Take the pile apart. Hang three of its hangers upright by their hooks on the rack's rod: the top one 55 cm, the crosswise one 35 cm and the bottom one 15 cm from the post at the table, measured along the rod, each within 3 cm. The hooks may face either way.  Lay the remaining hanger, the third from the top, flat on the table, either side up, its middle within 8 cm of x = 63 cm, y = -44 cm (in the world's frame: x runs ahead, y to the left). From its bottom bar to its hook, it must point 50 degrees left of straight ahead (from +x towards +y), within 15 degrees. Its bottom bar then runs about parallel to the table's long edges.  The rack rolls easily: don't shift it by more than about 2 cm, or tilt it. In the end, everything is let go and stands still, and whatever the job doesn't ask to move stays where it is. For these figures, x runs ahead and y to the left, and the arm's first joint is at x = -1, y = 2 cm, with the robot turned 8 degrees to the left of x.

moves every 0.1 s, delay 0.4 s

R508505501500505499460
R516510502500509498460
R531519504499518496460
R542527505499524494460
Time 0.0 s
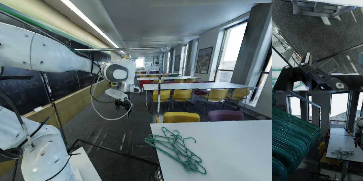C516 R472582378483599497421488560088e391500305

R549533506498529493465
R552537505498532493474
R553538504498533493483
R552538504498534492492
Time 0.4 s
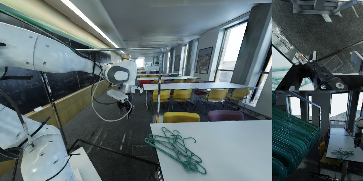C516 R477584379486599499427490567062e392499308

R551537503498534492500
R549537502498534491500
R548536502497534491500
R546536501497533491500
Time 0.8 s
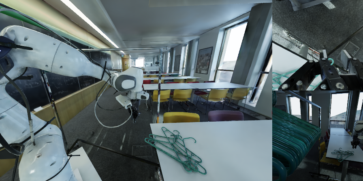C516 R489593380491600501447494584031e398498314

R547537502498533491500
R549538502498533491500
R553540503498533491500
R557541504499534491500
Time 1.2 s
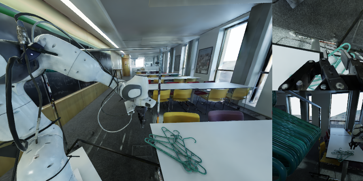C516 R505606381501600502482499598031e407498323

R563544505499534491500
R567547506499534492500
R570548506499532492500
R572549505499531492500
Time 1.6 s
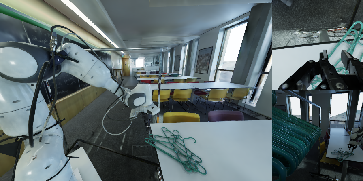C516 R515616381509600499511500599031e416499330

R565542505499526493500
R557535505499521495500
R540521505499513496500
R526509505499507497500
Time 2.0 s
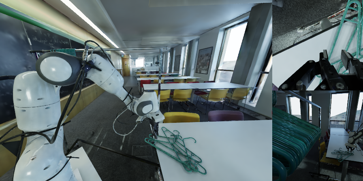C516 R533631382516599495547497588031e432505341

R515500504500504498500
R509496503500503498500
R507495501
R505496501
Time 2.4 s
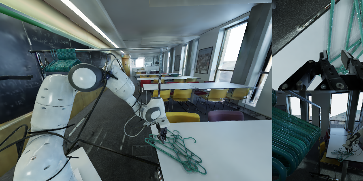C516 R546642382518598491562496578031e444514349

R504497501
R502499501
hold
hold
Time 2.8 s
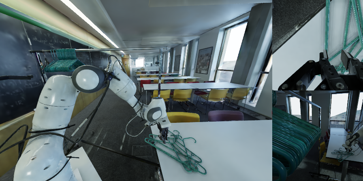C516 R548642383519598491564495577031e445515350

hold
hold
hold
hold
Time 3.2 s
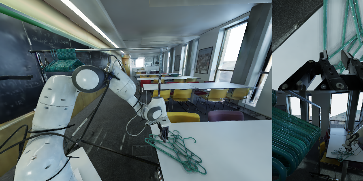C516 R549641383520597491565494576031e445515351

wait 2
R499512498
R499525498
R499546497
R501563498
R503565499
R504560500501500498500
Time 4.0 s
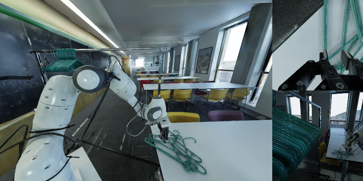C516 R549642383520597490565494576031e445515351

R506544501
R507530502
R507515503
R506505503
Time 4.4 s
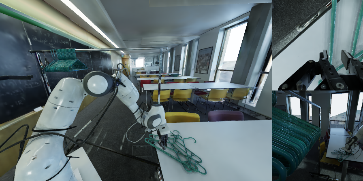C516 R548658382519598488565497576031e451522355

R505500503503500498500
R503498502503500498500
R502499502
hold
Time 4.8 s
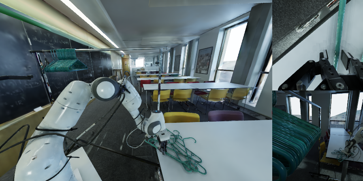C516 R548668381519597488564497576031e455528359

hold
R498501499
R497501499
R497501499
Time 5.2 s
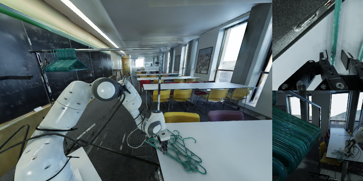C516 R550668382521597488564495577031e456529359

R497500500
R498499501
R499499501
R499499501
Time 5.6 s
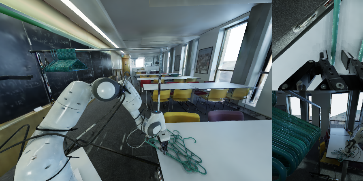C516 R550668382521597490565494576031e456529359

R499499501
hold
hold
hold
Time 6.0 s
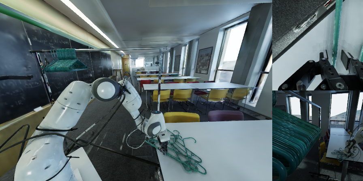C516 R550668382521597490565494576031e456529359

hold
R500498500500500501469
R500498500500500501469
R500498500500500500472
R500498500499501500481
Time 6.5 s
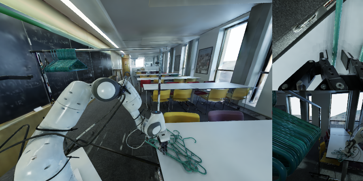C516 R549669382521597490564494576031e456529359

R499498500499500500490
R499499500499500500492
R499499500499500500492
R499499500499500500492
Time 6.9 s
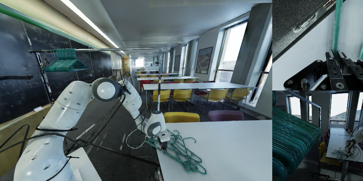C516 R549669382521597490564494576010e456529358

hold
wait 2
R500500498
R500500497
R500500498
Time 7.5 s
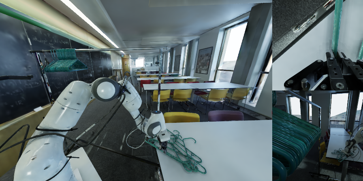C516 R549668382521597491564494577009e456528358

hold
hold
hold
hold
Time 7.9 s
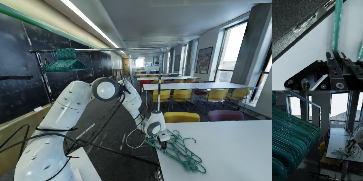C516 R549668382521597490564494577009e456528359

R500491500
R500481500
R500459500
R499440500
R495421503501499501492
R489410505501496502492
R478408512502491504492
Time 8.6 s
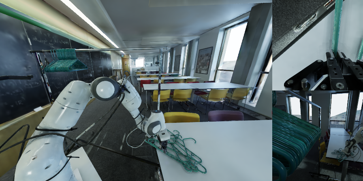C516 R550666382521597489564495577009e454527358

R470410518502486506492
R457422530504479509492
R448433541506474511492
R441441548509472512492
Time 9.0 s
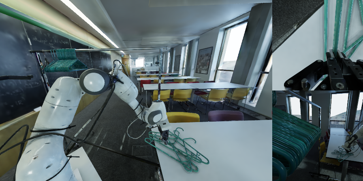C516 R550645384520597490565495576009e446518353

R439446550511471511492
R439446549513471510492
R440445547515471510492
R440442545517472509492
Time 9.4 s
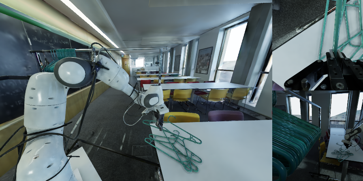C516 R539620392513599495550498586009e434507345

R441441544519473508492
R442439542521475508492
R442439542522476507492
R443438541524476507492
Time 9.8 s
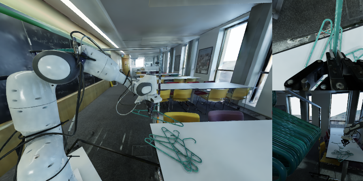C516 R521603407501600508526492596008e424502339

R444437541525477506492
R444436540526478506492
R446435540527479506492
R446434540527480506492
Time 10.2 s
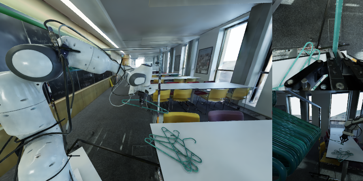C516 R502585419487596525504475597008e415499333

R448434540528480506492
R449433540528481506492
R451433541529482507492
R452434542528482508492
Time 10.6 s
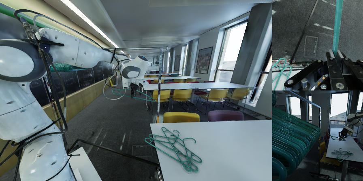C516 R483566430472586543487452587009e408498327

R453435544528482508492
R454436546528483509492
R454437549528483510492
R455440552527483511492
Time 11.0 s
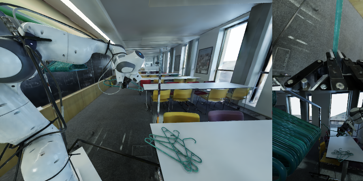C516 R464547441455569557477430567009e404497323

R457442556526483512492
R460448560524484514492
R462452564522484514492
R466459566519485515492
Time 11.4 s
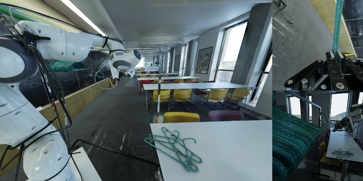C516 R444527452438547563476412542008e404497323

R469463567517486515492
R478472561514489514492
R486479555512491512492
R498488541508495507492
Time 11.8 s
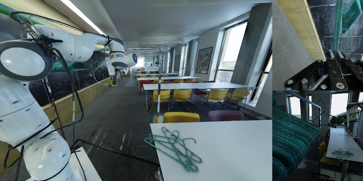C516 R427511465422523558485403518008e408498330

R507493529506498504492
R512496520505500502492
R513496516504502502492
R513497514504502501492
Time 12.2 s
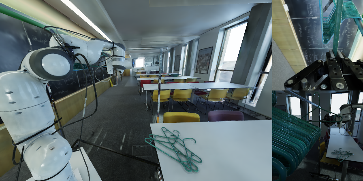C516 R416503477413506549496400506008e413500340

R513498514504502501492
R513500513503502501492
R510501511
R506502507
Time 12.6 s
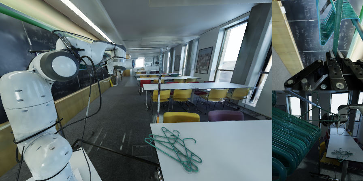C516 R414501481412503547499400504008e415501345

R501500503
R498499500
R498498499
R498499498
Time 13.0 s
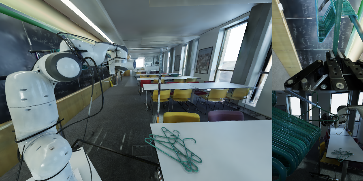C516 R417501483412501548500400501008e416502347

hold
hold
hold
hold
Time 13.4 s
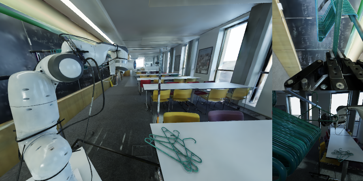C516 R418501484412500548500400500008e417503348

hold
hold
hold
R499501498
R499501499
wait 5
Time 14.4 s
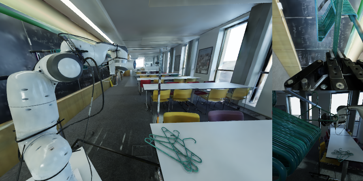C516 R418501484412501548500400500008e417503348

R504500510
R507499520500499500492
R510498532500498500492
R514497542500496500492
R516498549500495500492
R517499553501495500492
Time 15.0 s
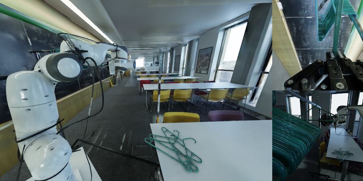C516 R418501484413501549500400501008e417503348

R516506547501493500492
R514512540501491501492
R511518528501489501492
R508521517501488501492
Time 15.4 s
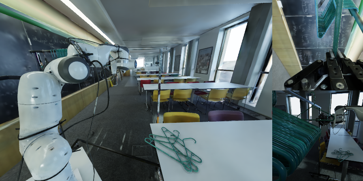C516 R420500491413501548499400501008e420505354

R507521509501488500492
R506519504501489500492
R504512502501491500492
R502507500500493500492
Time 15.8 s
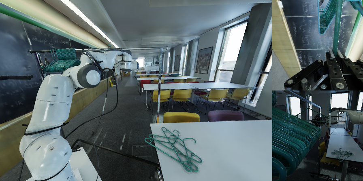C516 R424504502410501545500400501008e427515367

R501503500500495500492
R500501499500495500492
R499501498500495500492
R500502498500495500492
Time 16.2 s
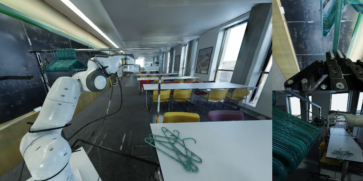C516 R426509504408500539500400500008e431521373

R501502499500496500492
hold
hold
hold
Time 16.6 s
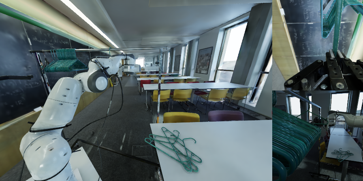C516 R425510504407500537500400501008e432523374

R499498500
R499498500
R498499499
hold
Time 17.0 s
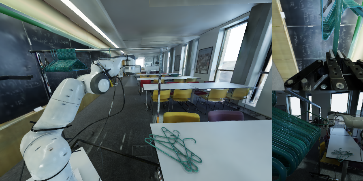C516 R426510504406500534501400501008e434525376

hold
hold
R499500499500501499523
R499500499500501499523
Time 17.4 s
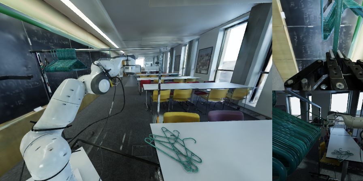C516 R426510504406500534500400500008e434526376

R499500499500501499521
R499500499500501499513
hold
hold
R500503500
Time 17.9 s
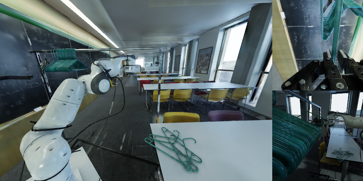C516 R426510504406500534500400500023e434526376

R500503501
R500503501
R500502502
R501501502
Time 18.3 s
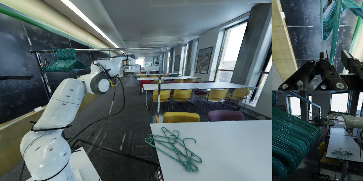C516 R426509504406500534500400500031e434526376

R501500502
hold
hold
hold
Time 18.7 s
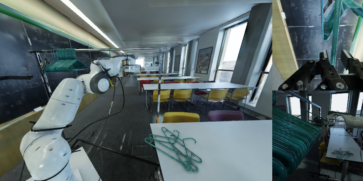C516 R426510503406500534500400501031e433525376

hold
hold
R507500495
R514500491
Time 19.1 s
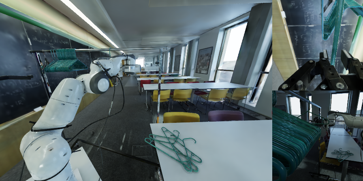C516 R426510504406500535500400500031e433525375

R522500484
R528499477
R537501472499499501500
R544503469498500501500
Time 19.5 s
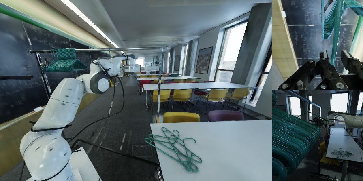C516 R426510504407501535499400500031e434525375

R548511484492506501500
R548519499487511502500
R542525517482516502500
R536528531478520502500
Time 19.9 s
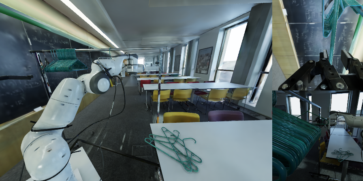C516 R435510500407502538499400501031e436524373

R532531535477522502500
R531532534476523503500
R533534528476524503500
R536535522475524503500
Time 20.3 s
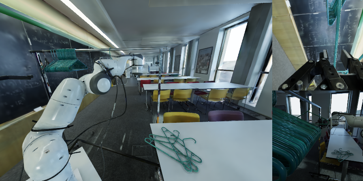C516 R451517500413507549499401511031e439524371

R539536515475525503500
R540536510476525503500
R542538504476525504500
R542540500477525504500
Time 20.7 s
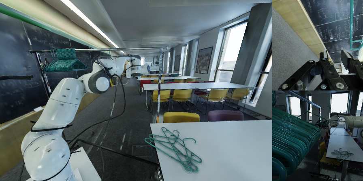C516 R462527511428520566504405532031e437523372

R544542494477525504500
R545544490477525504500
R546545484477525504500
R547546479477526504500
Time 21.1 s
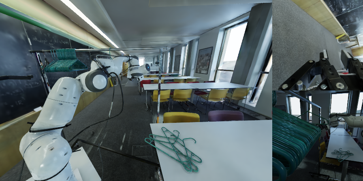C516 R477539514447537577514415550031e434522372

R549548473477526504500
R550549469478526504500
R551550464478526504500
R553552461478526503500
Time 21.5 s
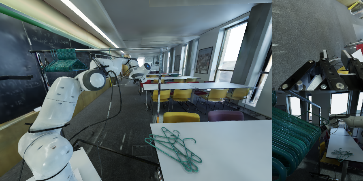C516 R493552510468554578528427563031e432521372

R553554459478527503500
R553556459479527502500
R551560460479528502500
R550563461479528501500
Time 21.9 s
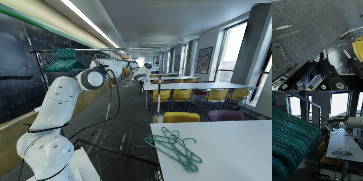C516 R511566498487571569545442568031e432520371

R548565461480528500500
R546566461480528499500
R543568460480528498500
R541568460480529497500
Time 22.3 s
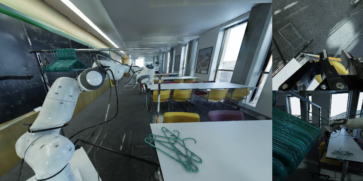C516 R529580481504585553563456565031e433521372

R538570459481529496500
R536572458481529495500
R532574457482529494500
R529576456482529493500
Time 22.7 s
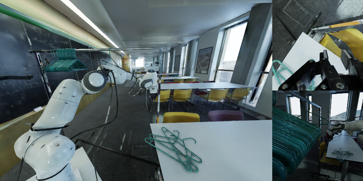C516 R544598465517593532578468554031e435527377

R523575457483528492500
R519574459484527492500
R513563468486522492500
R509553476489518493500
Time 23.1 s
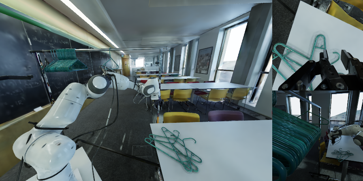C516 R555616448526596507589473536031e436535383

R504536490493512495500
R501522500497507497500
R499513507499504498500
R498509510
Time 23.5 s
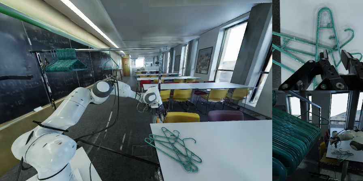C516 R561635433532594485594471518031e437545389

R497510510
R496511510
R497511509
R498510507
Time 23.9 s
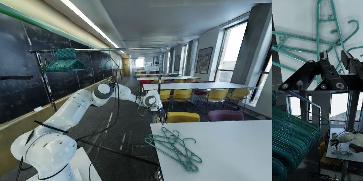C516 R562639429534592479594469513031e437550391

R500507505
R501504502
hold
hold
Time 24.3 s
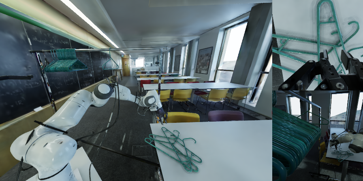C516 R562640430534592479594468512031e436550391

R500498499
R498498499
R497499500
R497499500
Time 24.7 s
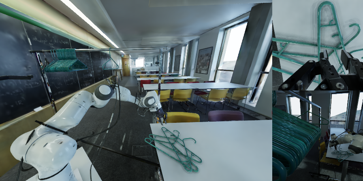C516 R562642432535591478594467512031e437552392

R497499500
R497499500
R498499500
R498499500
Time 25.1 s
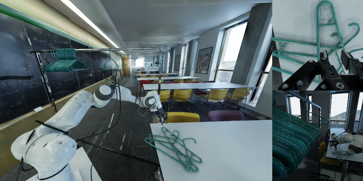C516 R562642432534591478594468511031e438553392

R499511499500500502500
R501524498
R504545496499500503500
R508561495
R512564496
R514561498
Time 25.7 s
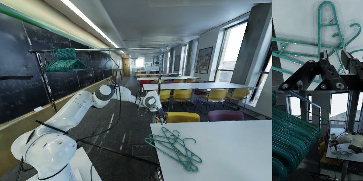C516 R561643432533592478594469511031e438553392

R515548501500499497500
R514536504501500497500
R512522505502500497500
R511513506502500496500
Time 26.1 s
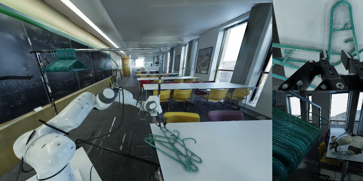C516 R560655430528593477596474511031e441557391

R509509506502500497500
R508508505502500497500
R508508504502501497500
R507509503502501497500
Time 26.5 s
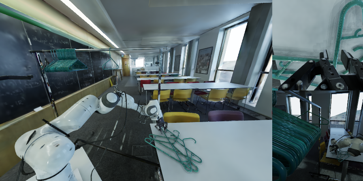C516 R562666429528593475596474512031e444564391

R507508502502500497500
R506506501
R504503500
R503499500
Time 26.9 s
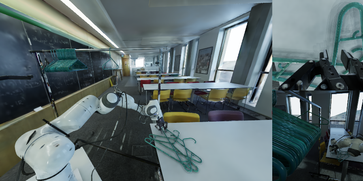C516 R562666430529593476596473512031e445565391

R501497500
R500496500
R499497499
R498499499
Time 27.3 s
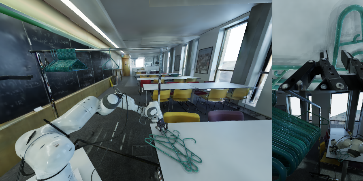C516 R563669430530593478595471511031e445567392

R497500499
R497500499
R497500499
R497500498
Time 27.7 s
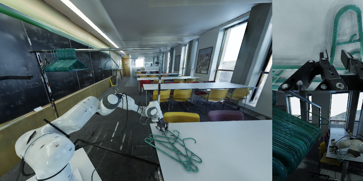C516 R565668430531592478595470511031e445568392

R498500498
R498500497
R498500497
R498500498
R498499499
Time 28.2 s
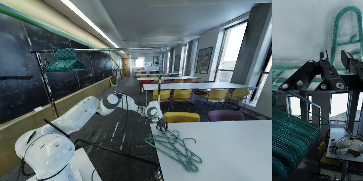C516 R564668431532592478595470512031e445568392

hold
hold
hold
hold
R499499500500500501469
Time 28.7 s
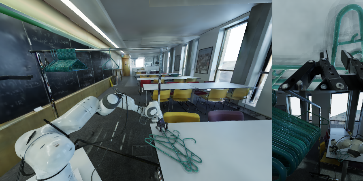C516 R564669430531592477595471512031e445568392

R499499500500500501469
R499499500500500501473
R499499500500500501482
R499499500500500501491
R499499500500500501492
R499499500500500501492
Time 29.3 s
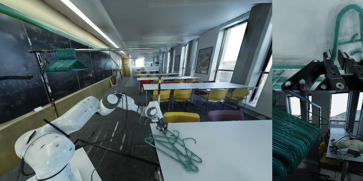C516 R564669430531592477595471512014e445568392

hold
hold
hold
hold
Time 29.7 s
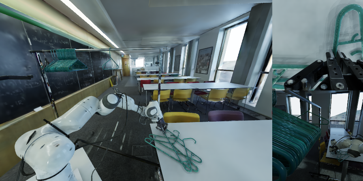C516 R564668430531592477595471511009e445567392

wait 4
R501491500
R501482501
R500459501
R500440500
R500420499501499500492
R499408498501497501492
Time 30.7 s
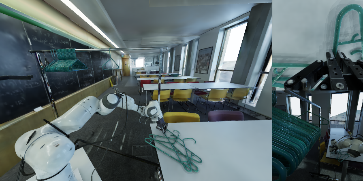C516 R564667430531592477595471512009e445566392

R500409500506492503492
R502415502510487505492
R504435504514482507492
R504454507518479509492
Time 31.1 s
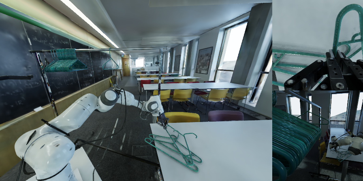C516 R565652432530593480595472512009e444559390

R500465509520478509492
R497468509521477508492
R491464509522477506492
R485459508522477505492
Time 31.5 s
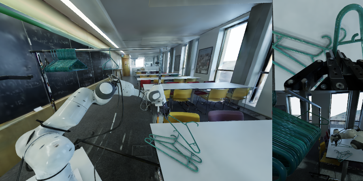C516 R568626434528596494594474522009e444544384

R479454505522477504492
R473451502522478504492
R467448499522478504492
R463446496523478504492
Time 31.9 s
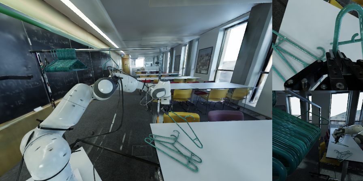C516 R568616436519597517590476537009e448536375

R459444494523478503492
R457442491523479502492
R454441489523479501492
R452440488522480501492
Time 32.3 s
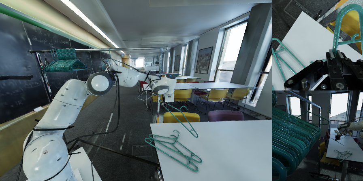C516 R562598439506589546578467553009e447524363

R449440486522480501492
R448439486522481501492
R447438485523481501492
R447438484523482501492
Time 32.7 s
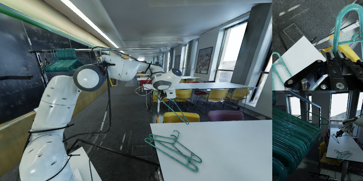C516 R549578439491575566564453561009e443515353

R447439485523483501492
R448440487523483501492
R448443491523483501492
R449446495523484501492
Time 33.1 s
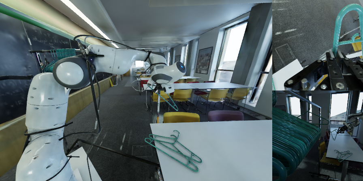C516 R532555437474557578548438562009e437508344

R450450500523484502492
R450453504523484502492
R451457510523485503492
R452460514523485503492
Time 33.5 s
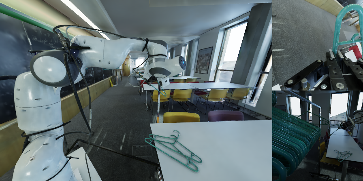C516 R514532434456536582533422552009e431504337

R452466522523486504492
R452471528523486505492
R453479538523487505492
R454486545523488506492
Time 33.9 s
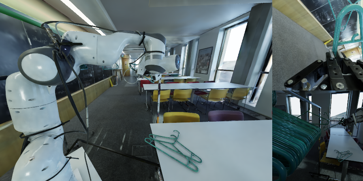C516 R495513436439515578523409536009e427502335

R459496552521489507492
R465505556519490507492
R478513552514493507492
R489518546510495507492
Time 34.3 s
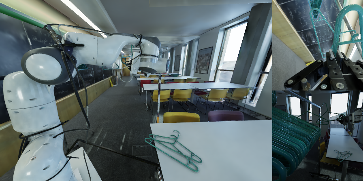C516 R476500445426495567519403513009e426502337

R503517532505498505492
R513514520501500504492
R518511512498501503492
R519509509497502502492
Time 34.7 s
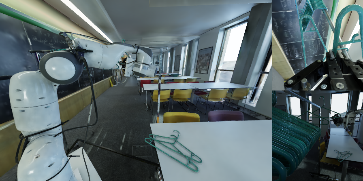C516 R459496459419478555522403494009e426503343

R518510508496502502492
R518511508496502502492
R517511508496501502492
R513508508497501502492
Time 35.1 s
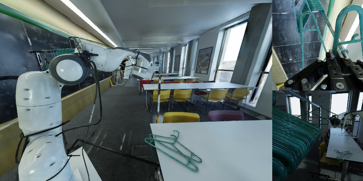C516 R457498463419474552524404489009e428505346

R508504506497500502492
R502500504
R499497501
R498497500
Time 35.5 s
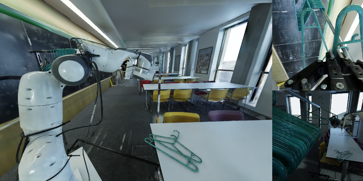C516 R460500464419474553524404489009e429506347

R497497499
R497499499
R498500499
hold
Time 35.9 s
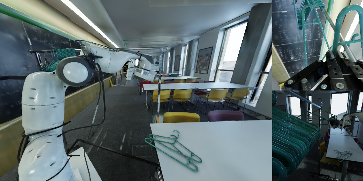C516 R462501465420474553526404491009e431507348

hold
hold
hold
hold
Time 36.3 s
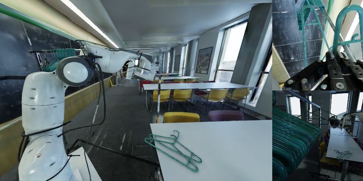C516 R462500465419474553526404492009e431507348

hold
hold
hold
hold
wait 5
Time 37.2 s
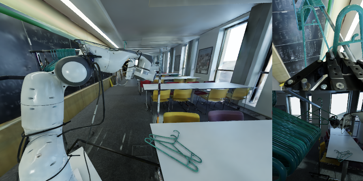C516 R462500465420474553526404492009e430506348

R504500510
R508499520501498499492
R513499530500497499492
R518499539500495499492
R522501544500494499492
R524503546500493499492
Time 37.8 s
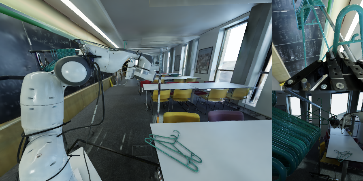C516 R462500466420473554526404492009e430507348

R523511539500492498492
R522517532500491498492
R519522521501491499492
R516523512501491499492
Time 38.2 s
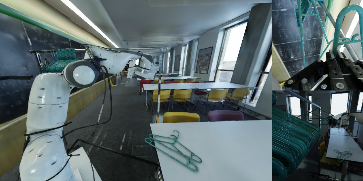C516 R465499474420474553526404492009e435511354

R512522504501491499492
R510520499501491499492
R508513496501492499492
R507508494501493499492
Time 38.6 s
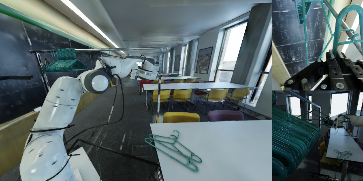C516 R469504483418474550526404494009e443520363

R506504493501494499492
R506502493501495500492
R505502493501495500492
R505503493501495500492
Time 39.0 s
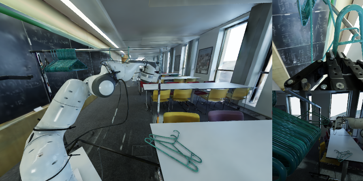C516 R471509485416474547526404494009e447526367

R505503494501496499492
R503501496
R501498498
R498497499
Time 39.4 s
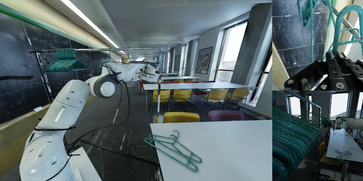C516 R471509485415474545526404495009e448528367

R497497500
R497499500
R498500500
hold
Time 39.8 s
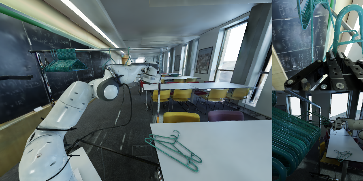C516 R473510484414473543527404494009e451531368

hold
hold
hold
hold
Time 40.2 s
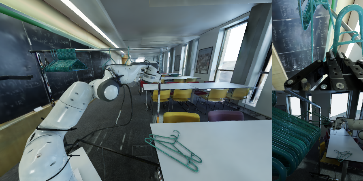C516 R472509484413475542525403494009e451532368

R499500500500501501523
R499500500500501501523
R499500500500501501521
R499500500500501501513
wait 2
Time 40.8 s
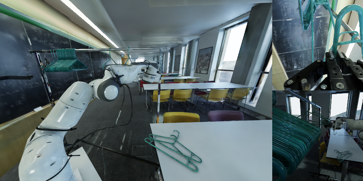C516 R472510484413475542525403495014e451532368

hold
hold
hold
R501500502
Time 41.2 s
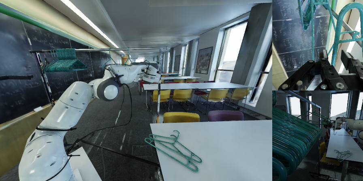C516 R472510483413475542526404495032e451531368

R501500503
R501500503
R501500502
hold
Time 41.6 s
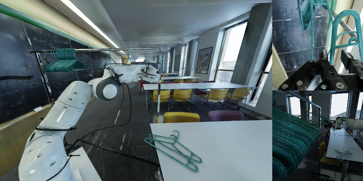C516 R472509483413474542526404495032e450530368

hold
hold
hold
R506501494
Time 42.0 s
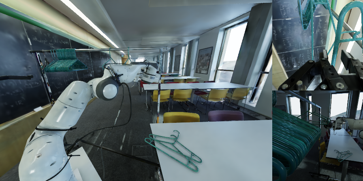C516 R472510483413474543526404495032e450530368

R511502488
R518504479
R524505471
R529510463499499499500
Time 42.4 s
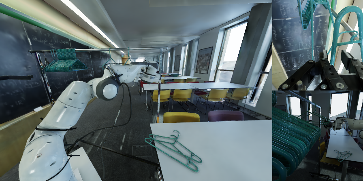C516 R472510484413474543526404495032e450530368

R532514458497499499500
R534528464491502496500
R534541472485504494500
R529553486479506492500
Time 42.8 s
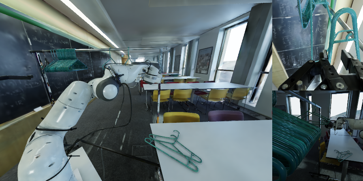C516 R476510481414474544526404494032e451530366

R524559496474508491500
R523563501471510490500
R524564502469512490500
R526565497468513490500
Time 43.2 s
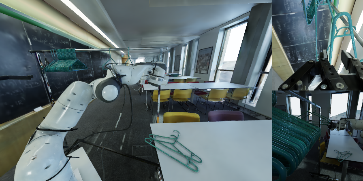C516 R488518472416480551523403500032e454530362

R528565491468513490500
R531565484468513489500
R533566479468513489500
R536567473469514489500
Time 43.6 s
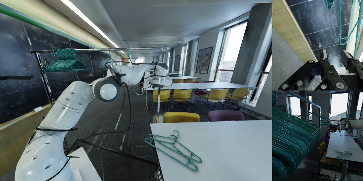C516 R497537472421503561514403522032e455529361

R537568468469514489500
R539569463469514489500
R539569459469514490500
R540569456469514490500
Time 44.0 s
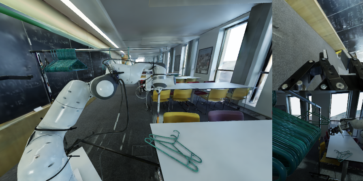C516 R508557468432531566507413548032e453527361

R539570455469514489500
R539572456469514489500
R538574457469514488500
R538577459470514488500
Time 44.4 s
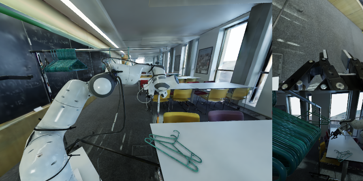C516 R521578458447558562505429570032e451526362

R538580459470515488500
R537582459470515487500
R536583459470515487500
R534579461471515487500
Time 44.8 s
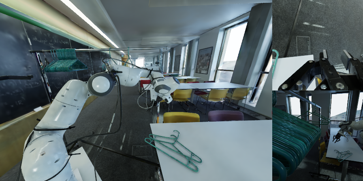C516 R533599445463579549508451587032e450527364

R532576464472515487500
R527563470476512489500
R522551476480510491500
R515530485487507494500
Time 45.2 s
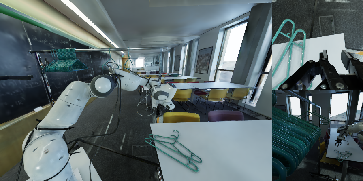C516 R544622433480594529516474595032e449531369

R511514491491505496500
R508503495494503497500
R506498497496502498500
R505499498496502498500
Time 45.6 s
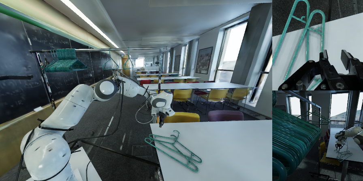C516 R550640425491599512524491597032e449538376

R504500499496502499500
R503500500497501499500
R502501501
R502502501
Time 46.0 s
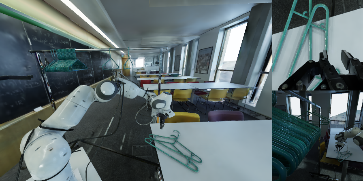C516 R551644423494600507526495596032e449540377

R502502500
R501502499
hold
hold
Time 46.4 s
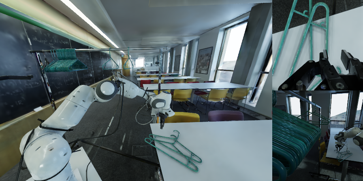C516 R552643423495600505527496596032e449540378

hold
R498499500
R498499500
R499512500
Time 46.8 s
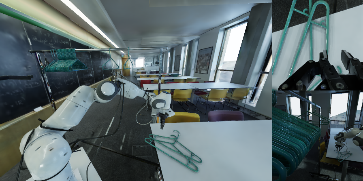C516 R553644422496600504527497596032e449541378

R499525500
R500546500
R501564502
R503566505503500499500
R505562506504500499500
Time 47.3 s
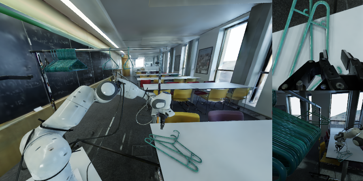C516 R552645422495600504527498596032e449542378

R506545507505500498500
R507531509505499498500
R507515509505499498500
R506506510505499499500
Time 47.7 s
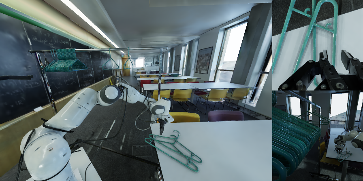C516 R551660421493600501528501596032e451548380

R505502509505499499500
R504501508505499499500
R503502507505499499500
R502502507505499499500
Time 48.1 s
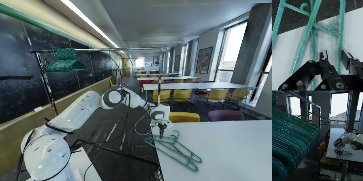C516 R551670420494600500528501596032e453554381

R502502505505499499500
R502501503503499500500
hold
hold
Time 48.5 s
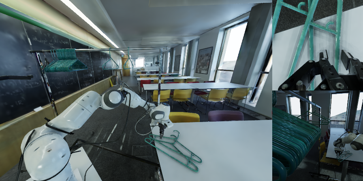C516 R552670422494600502528500596032e454554381

hold
R499499501
hold
hold
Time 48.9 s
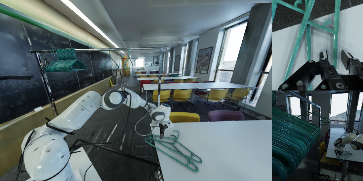C516 R553671422495600505527497596032e455554381

hold
R499499500500500500469
R499499500500500500469
R499499500500500500472
R499499500500500500481
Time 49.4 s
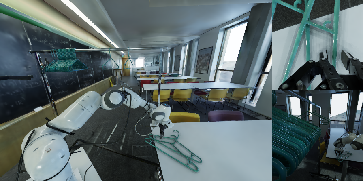C516 R553671423495600505527497596032e455554381

R499499500500500500490
R499499500500500500493
R499499500500500500493
R499499500500500500493
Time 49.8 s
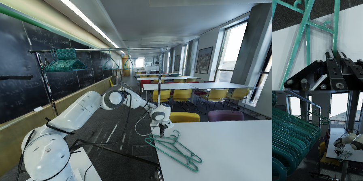C516 R553671423495600505527496596009e455554381

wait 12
R499490499
R500481499
R502462490500498500493
R503446481499496500493
R508452453498491501493
R511464429496486502493
R514481411496482503493
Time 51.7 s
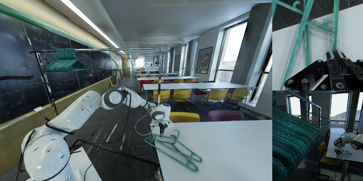C516 R553668423495600506527495596008e454552380

R517494402496480503493
R518500401496479503493
R519501405496479503493
R520500409497479502493
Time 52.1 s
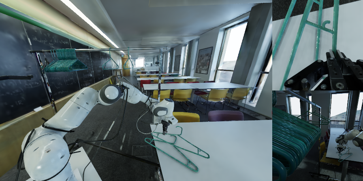C516 R557655412497600506518495598008e454544376

R521498412497479502493
R521498413498478502493
R522497413498478502493
R521505418498479502493
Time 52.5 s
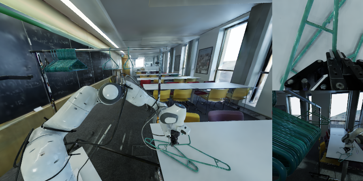C516 R564655382494600502499497600008e459540367

R521513424498481502493
R518527448498486502493
R516540468498490501493
R515543486497494500493
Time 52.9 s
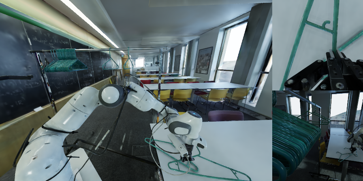C516 R570656355494600500478499598008e465540357

R515541496496496500493
R516529499496497499493
R516517498497498499493
R516508496497499499493
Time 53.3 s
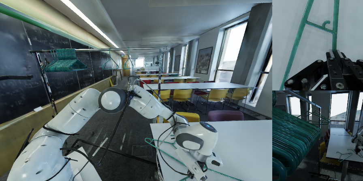C516 R571661339491600500466497594008e470542350

R515504495
R514503494
R513504494
R511504494
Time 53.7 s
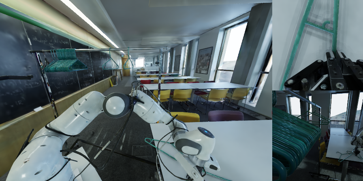C516 R571669339491600499464498593008e472547350

R509503497
R506501500
R503499503
R500497503
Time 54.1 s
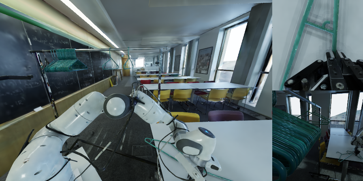C516 R573670338492600498463499593008e473548350

R498497502
R498497501
R497498500
R498499500
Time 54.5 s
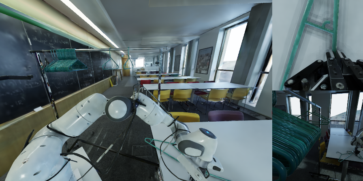C516 R575671338492600496463501593008e474551350

R498499500
R498499500
R498499500
R498499500
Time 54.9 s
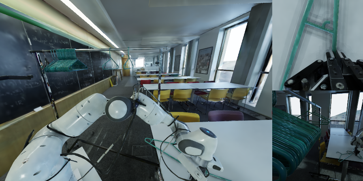C516 R575671338492600496463501593008e474551350

R498499500
R498499500
R498499500
R498499500
R498499500501500500523
R498499500501500500523
R498498500501500500522
R498499501501500500513
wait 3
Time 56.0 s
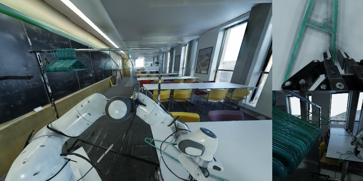C516 R575670338492600496464500593023e474551349

hold
hold
hold
hold
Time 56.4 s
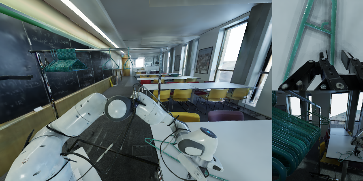C516 R574670338491600497464500593032e474550349

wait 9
R501490500
R501479500
R501456503499501499500
R499437506498502498500
R496448528494509494500
R492467550491516491500
R484492569489522487500
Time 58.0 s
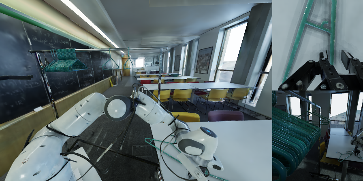C516 R575669338492600497464500593032e474549349

R480509577487525484500
R472510575487527482500
R469503571487527481500
R466491566488528479500
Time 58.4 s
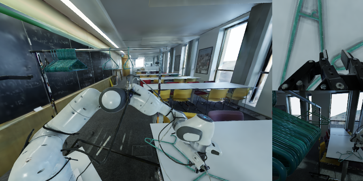C516 R578654348500600497471503596032e467541354

R464482564490528478500
R460478561491527476500
R457476559491526475500
R451478551492525473500
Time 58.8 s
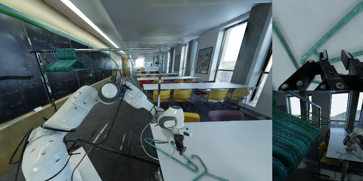C516 R571656372512598487493514599032e457540369

R448480546492524471500
R442483535493522469500
R439485528493521467500
R437487517494518467500
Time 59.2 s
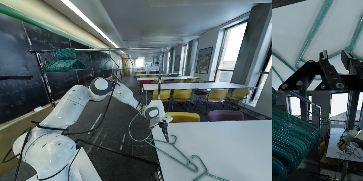C516 R555651397528593474525519595032e435539386

R438488510494516466500
R450488503495513470500
R461487499496510474500
R482485497497507481500
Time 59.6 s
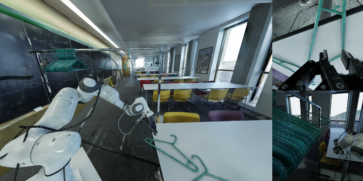C516 R534649410541583462549515586032e408544396

R497484498498505487500
R506484500499503492500
R508485502500503495500
R506486505500502496500
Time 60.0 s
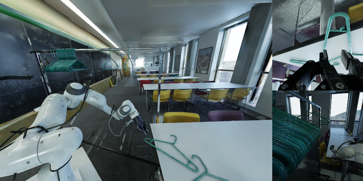C516 R516650412555570454561505579032e384553398

R504488507500502496500
R502491507499501497500
R500494507
R500496505
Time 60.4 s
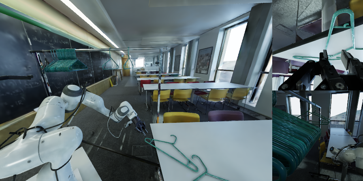C516 R515649410558566452562502578032e379556398

R500498503
hold
hold
hold
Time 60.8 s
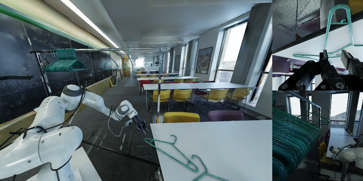C516 R516646411558565452564500577032e379556398

hold
hold
hold
hold
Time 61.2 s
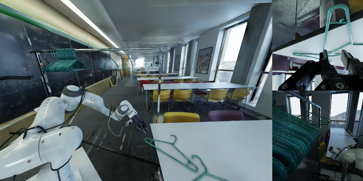C516 R516646412559564451563500577032e379557398

hold
R501513497
R503525495
R506545492
R510561490
R513562492
R514558495
R513545499503499498500
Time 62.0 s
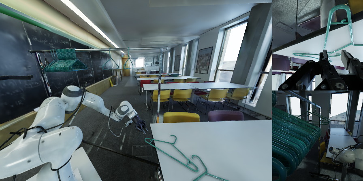C516 R516647411559564450564501577032e379558398

R510535502503499499500
R507523504504499499500
R505515505504499500500
R504511505504499500500
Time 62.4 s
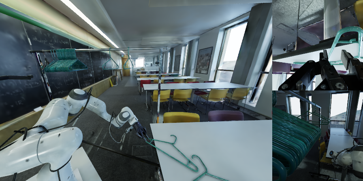C516 R517663407558563449564503577032e383565401

R503509504504500501500
R503509503504500501500
R503509502504500501500
R503508502503500501500
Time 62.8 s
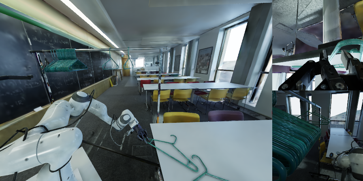C516 R519668407560562449564502577032e385570402

R502506501
R501503501
hold
hold
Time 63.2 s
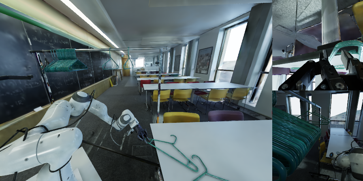C516 R519669407559563450564501577032e385570402

hold
hold
hold
R499500499499499500469
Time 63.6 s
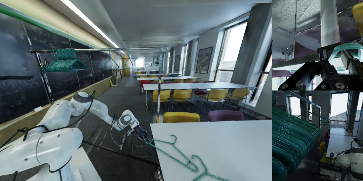C516 R520671408559564451564500577032e387570403

R499500499500499500469
R499500499500499500472
R499499499500500500481
R499499499500500500490
R499499499500500500492
R499499499500500500492
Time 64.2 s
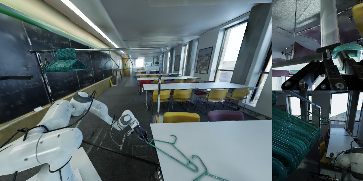C516 R520671408559564451564500577015e387570403

R499499499500500500492
R499499499
R499499499
R499499499
R499499499
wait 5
R500492500
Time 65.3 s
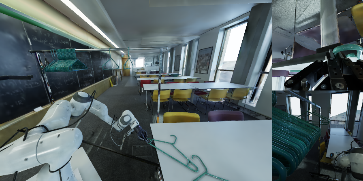C516 R519671408559564451563500577009e386570403

R500484500
R500468500
R499454500
R496438500
R493428499
R491427497500502503492
R490430496500502504492
R490445495499502504492
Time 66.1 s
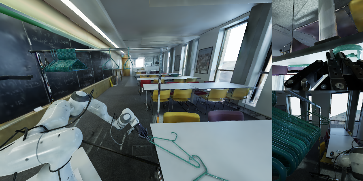C516 R521663408562562452562499578009e384568402

R491457495499502504492
R493474496499502503492
R495486497498502502492
R496493497
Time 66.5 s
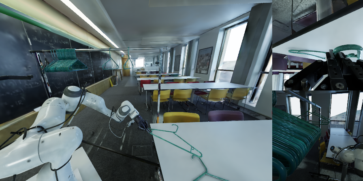C516 R521642409562563453562497578008e380558398

R497495498
R498494499
R498494499
R498495501
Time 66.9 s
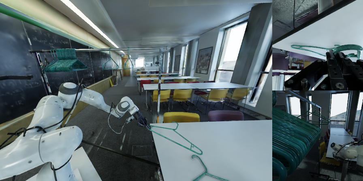C516 R520634408560564453563498578008e378552396

R498495502
R499497503
R500498503
R500500502
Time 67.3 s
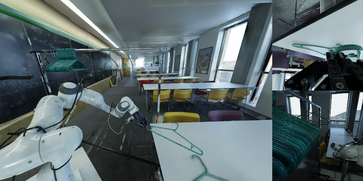C516 R520634407560563451563501578008e378551396

R501501501
hold
R502501500
R502501500
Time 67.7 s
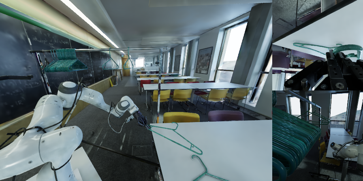C516 R519633407559564451563501577008e378550395

R502501500
R502501500
R502501500
hold
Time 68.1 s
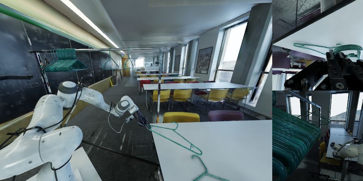C516 R519633408559564451564500577008e379550395

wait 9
R508494502502498502492
R515488505504496504492
R530476510508492510492
R541464515512488515492
R546454519517485521492
R546447521521483525492
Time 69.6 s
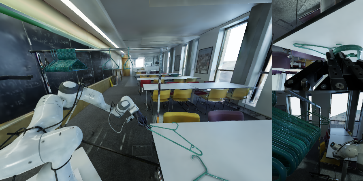C516 R520633408559564451564500577008e380549396

R538445523524482527492
R529445526526480528492
R515449528526479528492
R504451530526478528492
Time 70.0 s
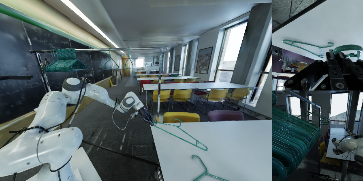C516 R532624410557571459557502582008e391541394

R493452530526478527492
R486453529526477525492
R478455526525477524492
R471457524525477522492
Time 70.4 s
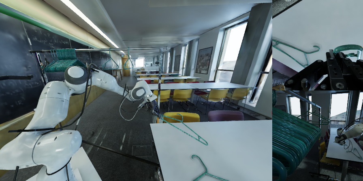C516 R545610412545587478546498589008e409523382

R463460521524477521492
R456462519524478520492
R450463518525478520492
R446463518525478519492
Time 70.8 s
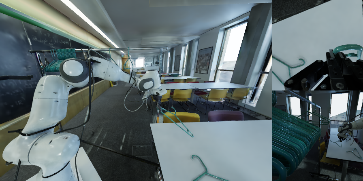C516 R545595417521597509530485594008e422512364

R446461522527479517492
R447459527528479516492
R450458534529481514492
R453457539530482512492
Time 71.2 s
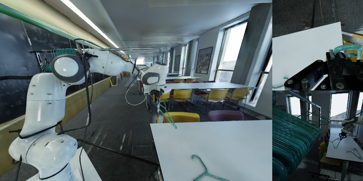C516 R535584420497595531516469594008e426507354

R459456546531484510492
R462455551532485509492
R467454557533487507492
R472454561534488506492
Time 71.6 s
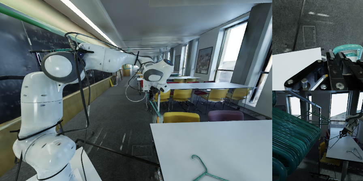C516 R522571426475582551506448585008e427505348

R478455566534490505492
R483457570534491504492
R488459575534493502492
R491460578534494502492
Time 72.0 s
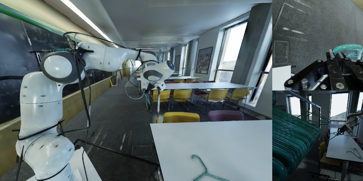C516 R511557440460561569501425566008e428505347

R495463578533496501492
R498465576531497500492
R502473564526498500492
R505479553521499499492
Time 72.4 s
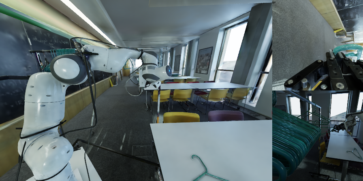C516 R504541460452533581501407538008e430508351

R507489534514500499493
R508496520509501499493
R508500511506501500493
R507500507504501501493
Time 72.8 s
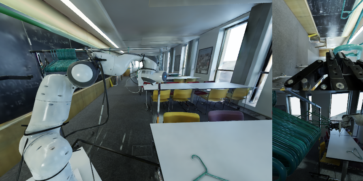C516 R501530480448508585501401510008e434513359

R505501506504501501493
R504502507504501501493
R502504506503501501493
R502504505
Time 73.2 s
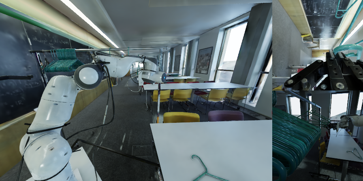C516 R502527485448504585499400504008e436516363

R501502503
hold
hold
R500498499
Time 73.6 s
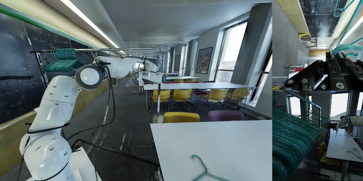C516 R503527486448501586500400501008e437517363

hold
hold
hold
R500487500
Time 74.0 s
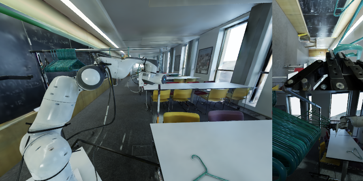C516 R503528487449500586500400500008e437518364

R500474501
R500459502
R500448503
R501443504
R501442505499502503493
R509449499499502503493
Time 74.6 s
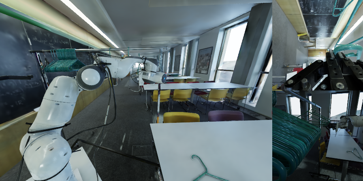C516 R503524487448500586499400499008e438518364

R517457494499502503493
R528473485498501503493
R536487480498501502493
R539499477498499502493
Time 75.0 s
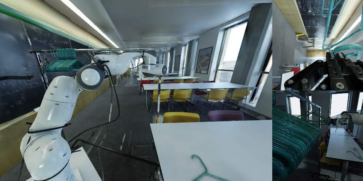C516 R503508488448499586498400498008e439518363

R539505475498498502493
R534512479498498502493
R529517482497498502493
R518522490497498502493
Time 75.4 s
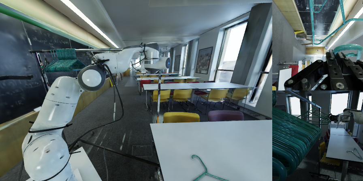C516 R510498482451498587499400498008e442519361

R508524496498497502493
R502524501498497502493
R499524502
R498517501
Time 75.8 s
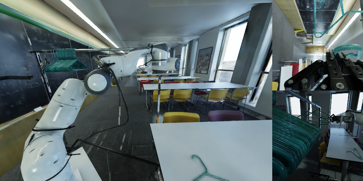C516 R521501474451499587499400498008e450524360

R497511499
R497507498
R496504497
R496504497
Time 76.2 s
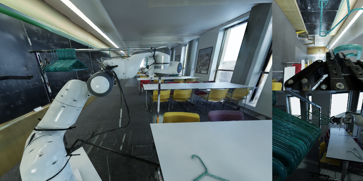C516 R524507473450499587501400500008e452526360

R496504497
R497504498
R498503498
R498501499
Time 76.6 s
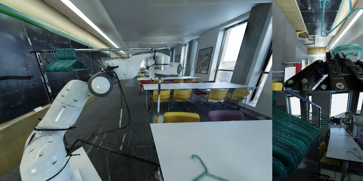C516 R524509474450499587501400500008e452526361

hold
hold
hold
hold
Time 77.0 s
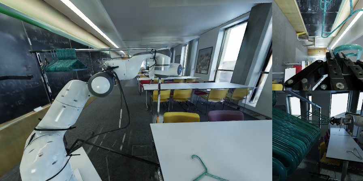C516 R523510473449499586501400500008e452526361

hold
hold
hold
hold
hold
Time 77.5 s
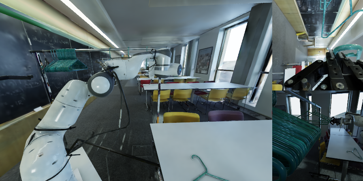C516 R523510473449499586501400500008e452526361

hold
hold
hold
hold
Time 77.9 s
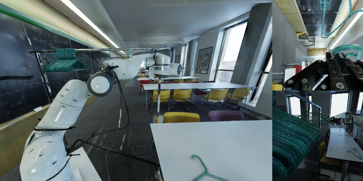C516 R523509473449499586501400500008e452526360

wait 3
R501500500500501500523
R501500500500501500523
R501500500500501500522
R502501501500501500513
R502502501
R502502501
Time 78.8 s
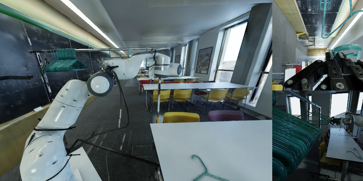C516 R522510473449499586501400500014e452526360

R501501501
hold
hold
hold
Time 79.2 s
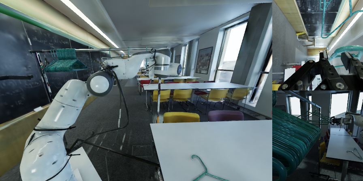C516 R523509473449499586501400500032e451525360

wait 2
R504501493
R507501486
R511500478
R513500471
R513499465
R512500462
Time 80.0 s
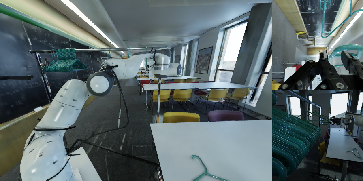C516 R523510473450499587501400500032e451525360

R511502455500497500500
R509503451500497500500
R502507444501497500500
R495509439501497500500
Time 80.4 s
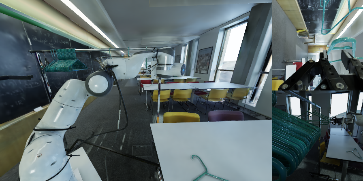C516 R528510466452499588501400500032e452524358

R489510446501497500500
R485508454
R486504471
R488501483
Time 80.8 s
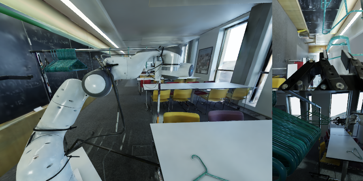C516 R532511453451500587500400501032e453522353

R491499492
R493499496
R494499497
R495499498
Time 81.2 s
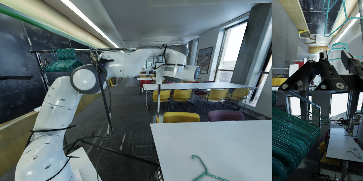C516 R530514441451501587500400501032e449517348

R496499498
R498499498
hold
hold
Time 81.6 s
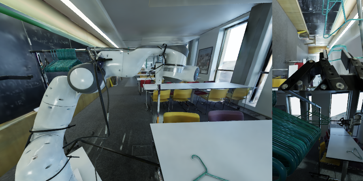C516 R529514440451500587501400500032e448516347

hold
R502500499
R502500499
hold
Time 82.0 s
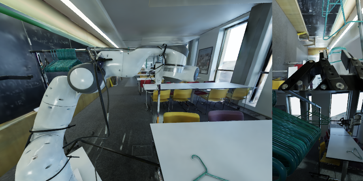C516 R528514440449499586501400500032e448516347

hold
hold
hold
hold
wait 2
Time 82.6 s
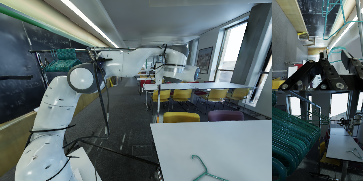C516 R528514439449499586501400500032e448516347

hold
hold
hold
hold
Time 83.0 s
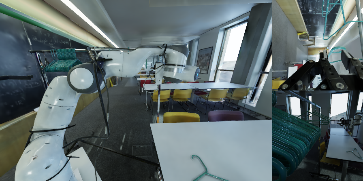C516 R528514439449499586501400500032e448516347

hold
hold
hold
hold
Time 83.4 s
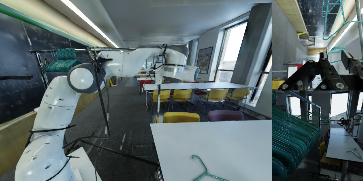C516 R528514439449499586501400500032e448516347

done
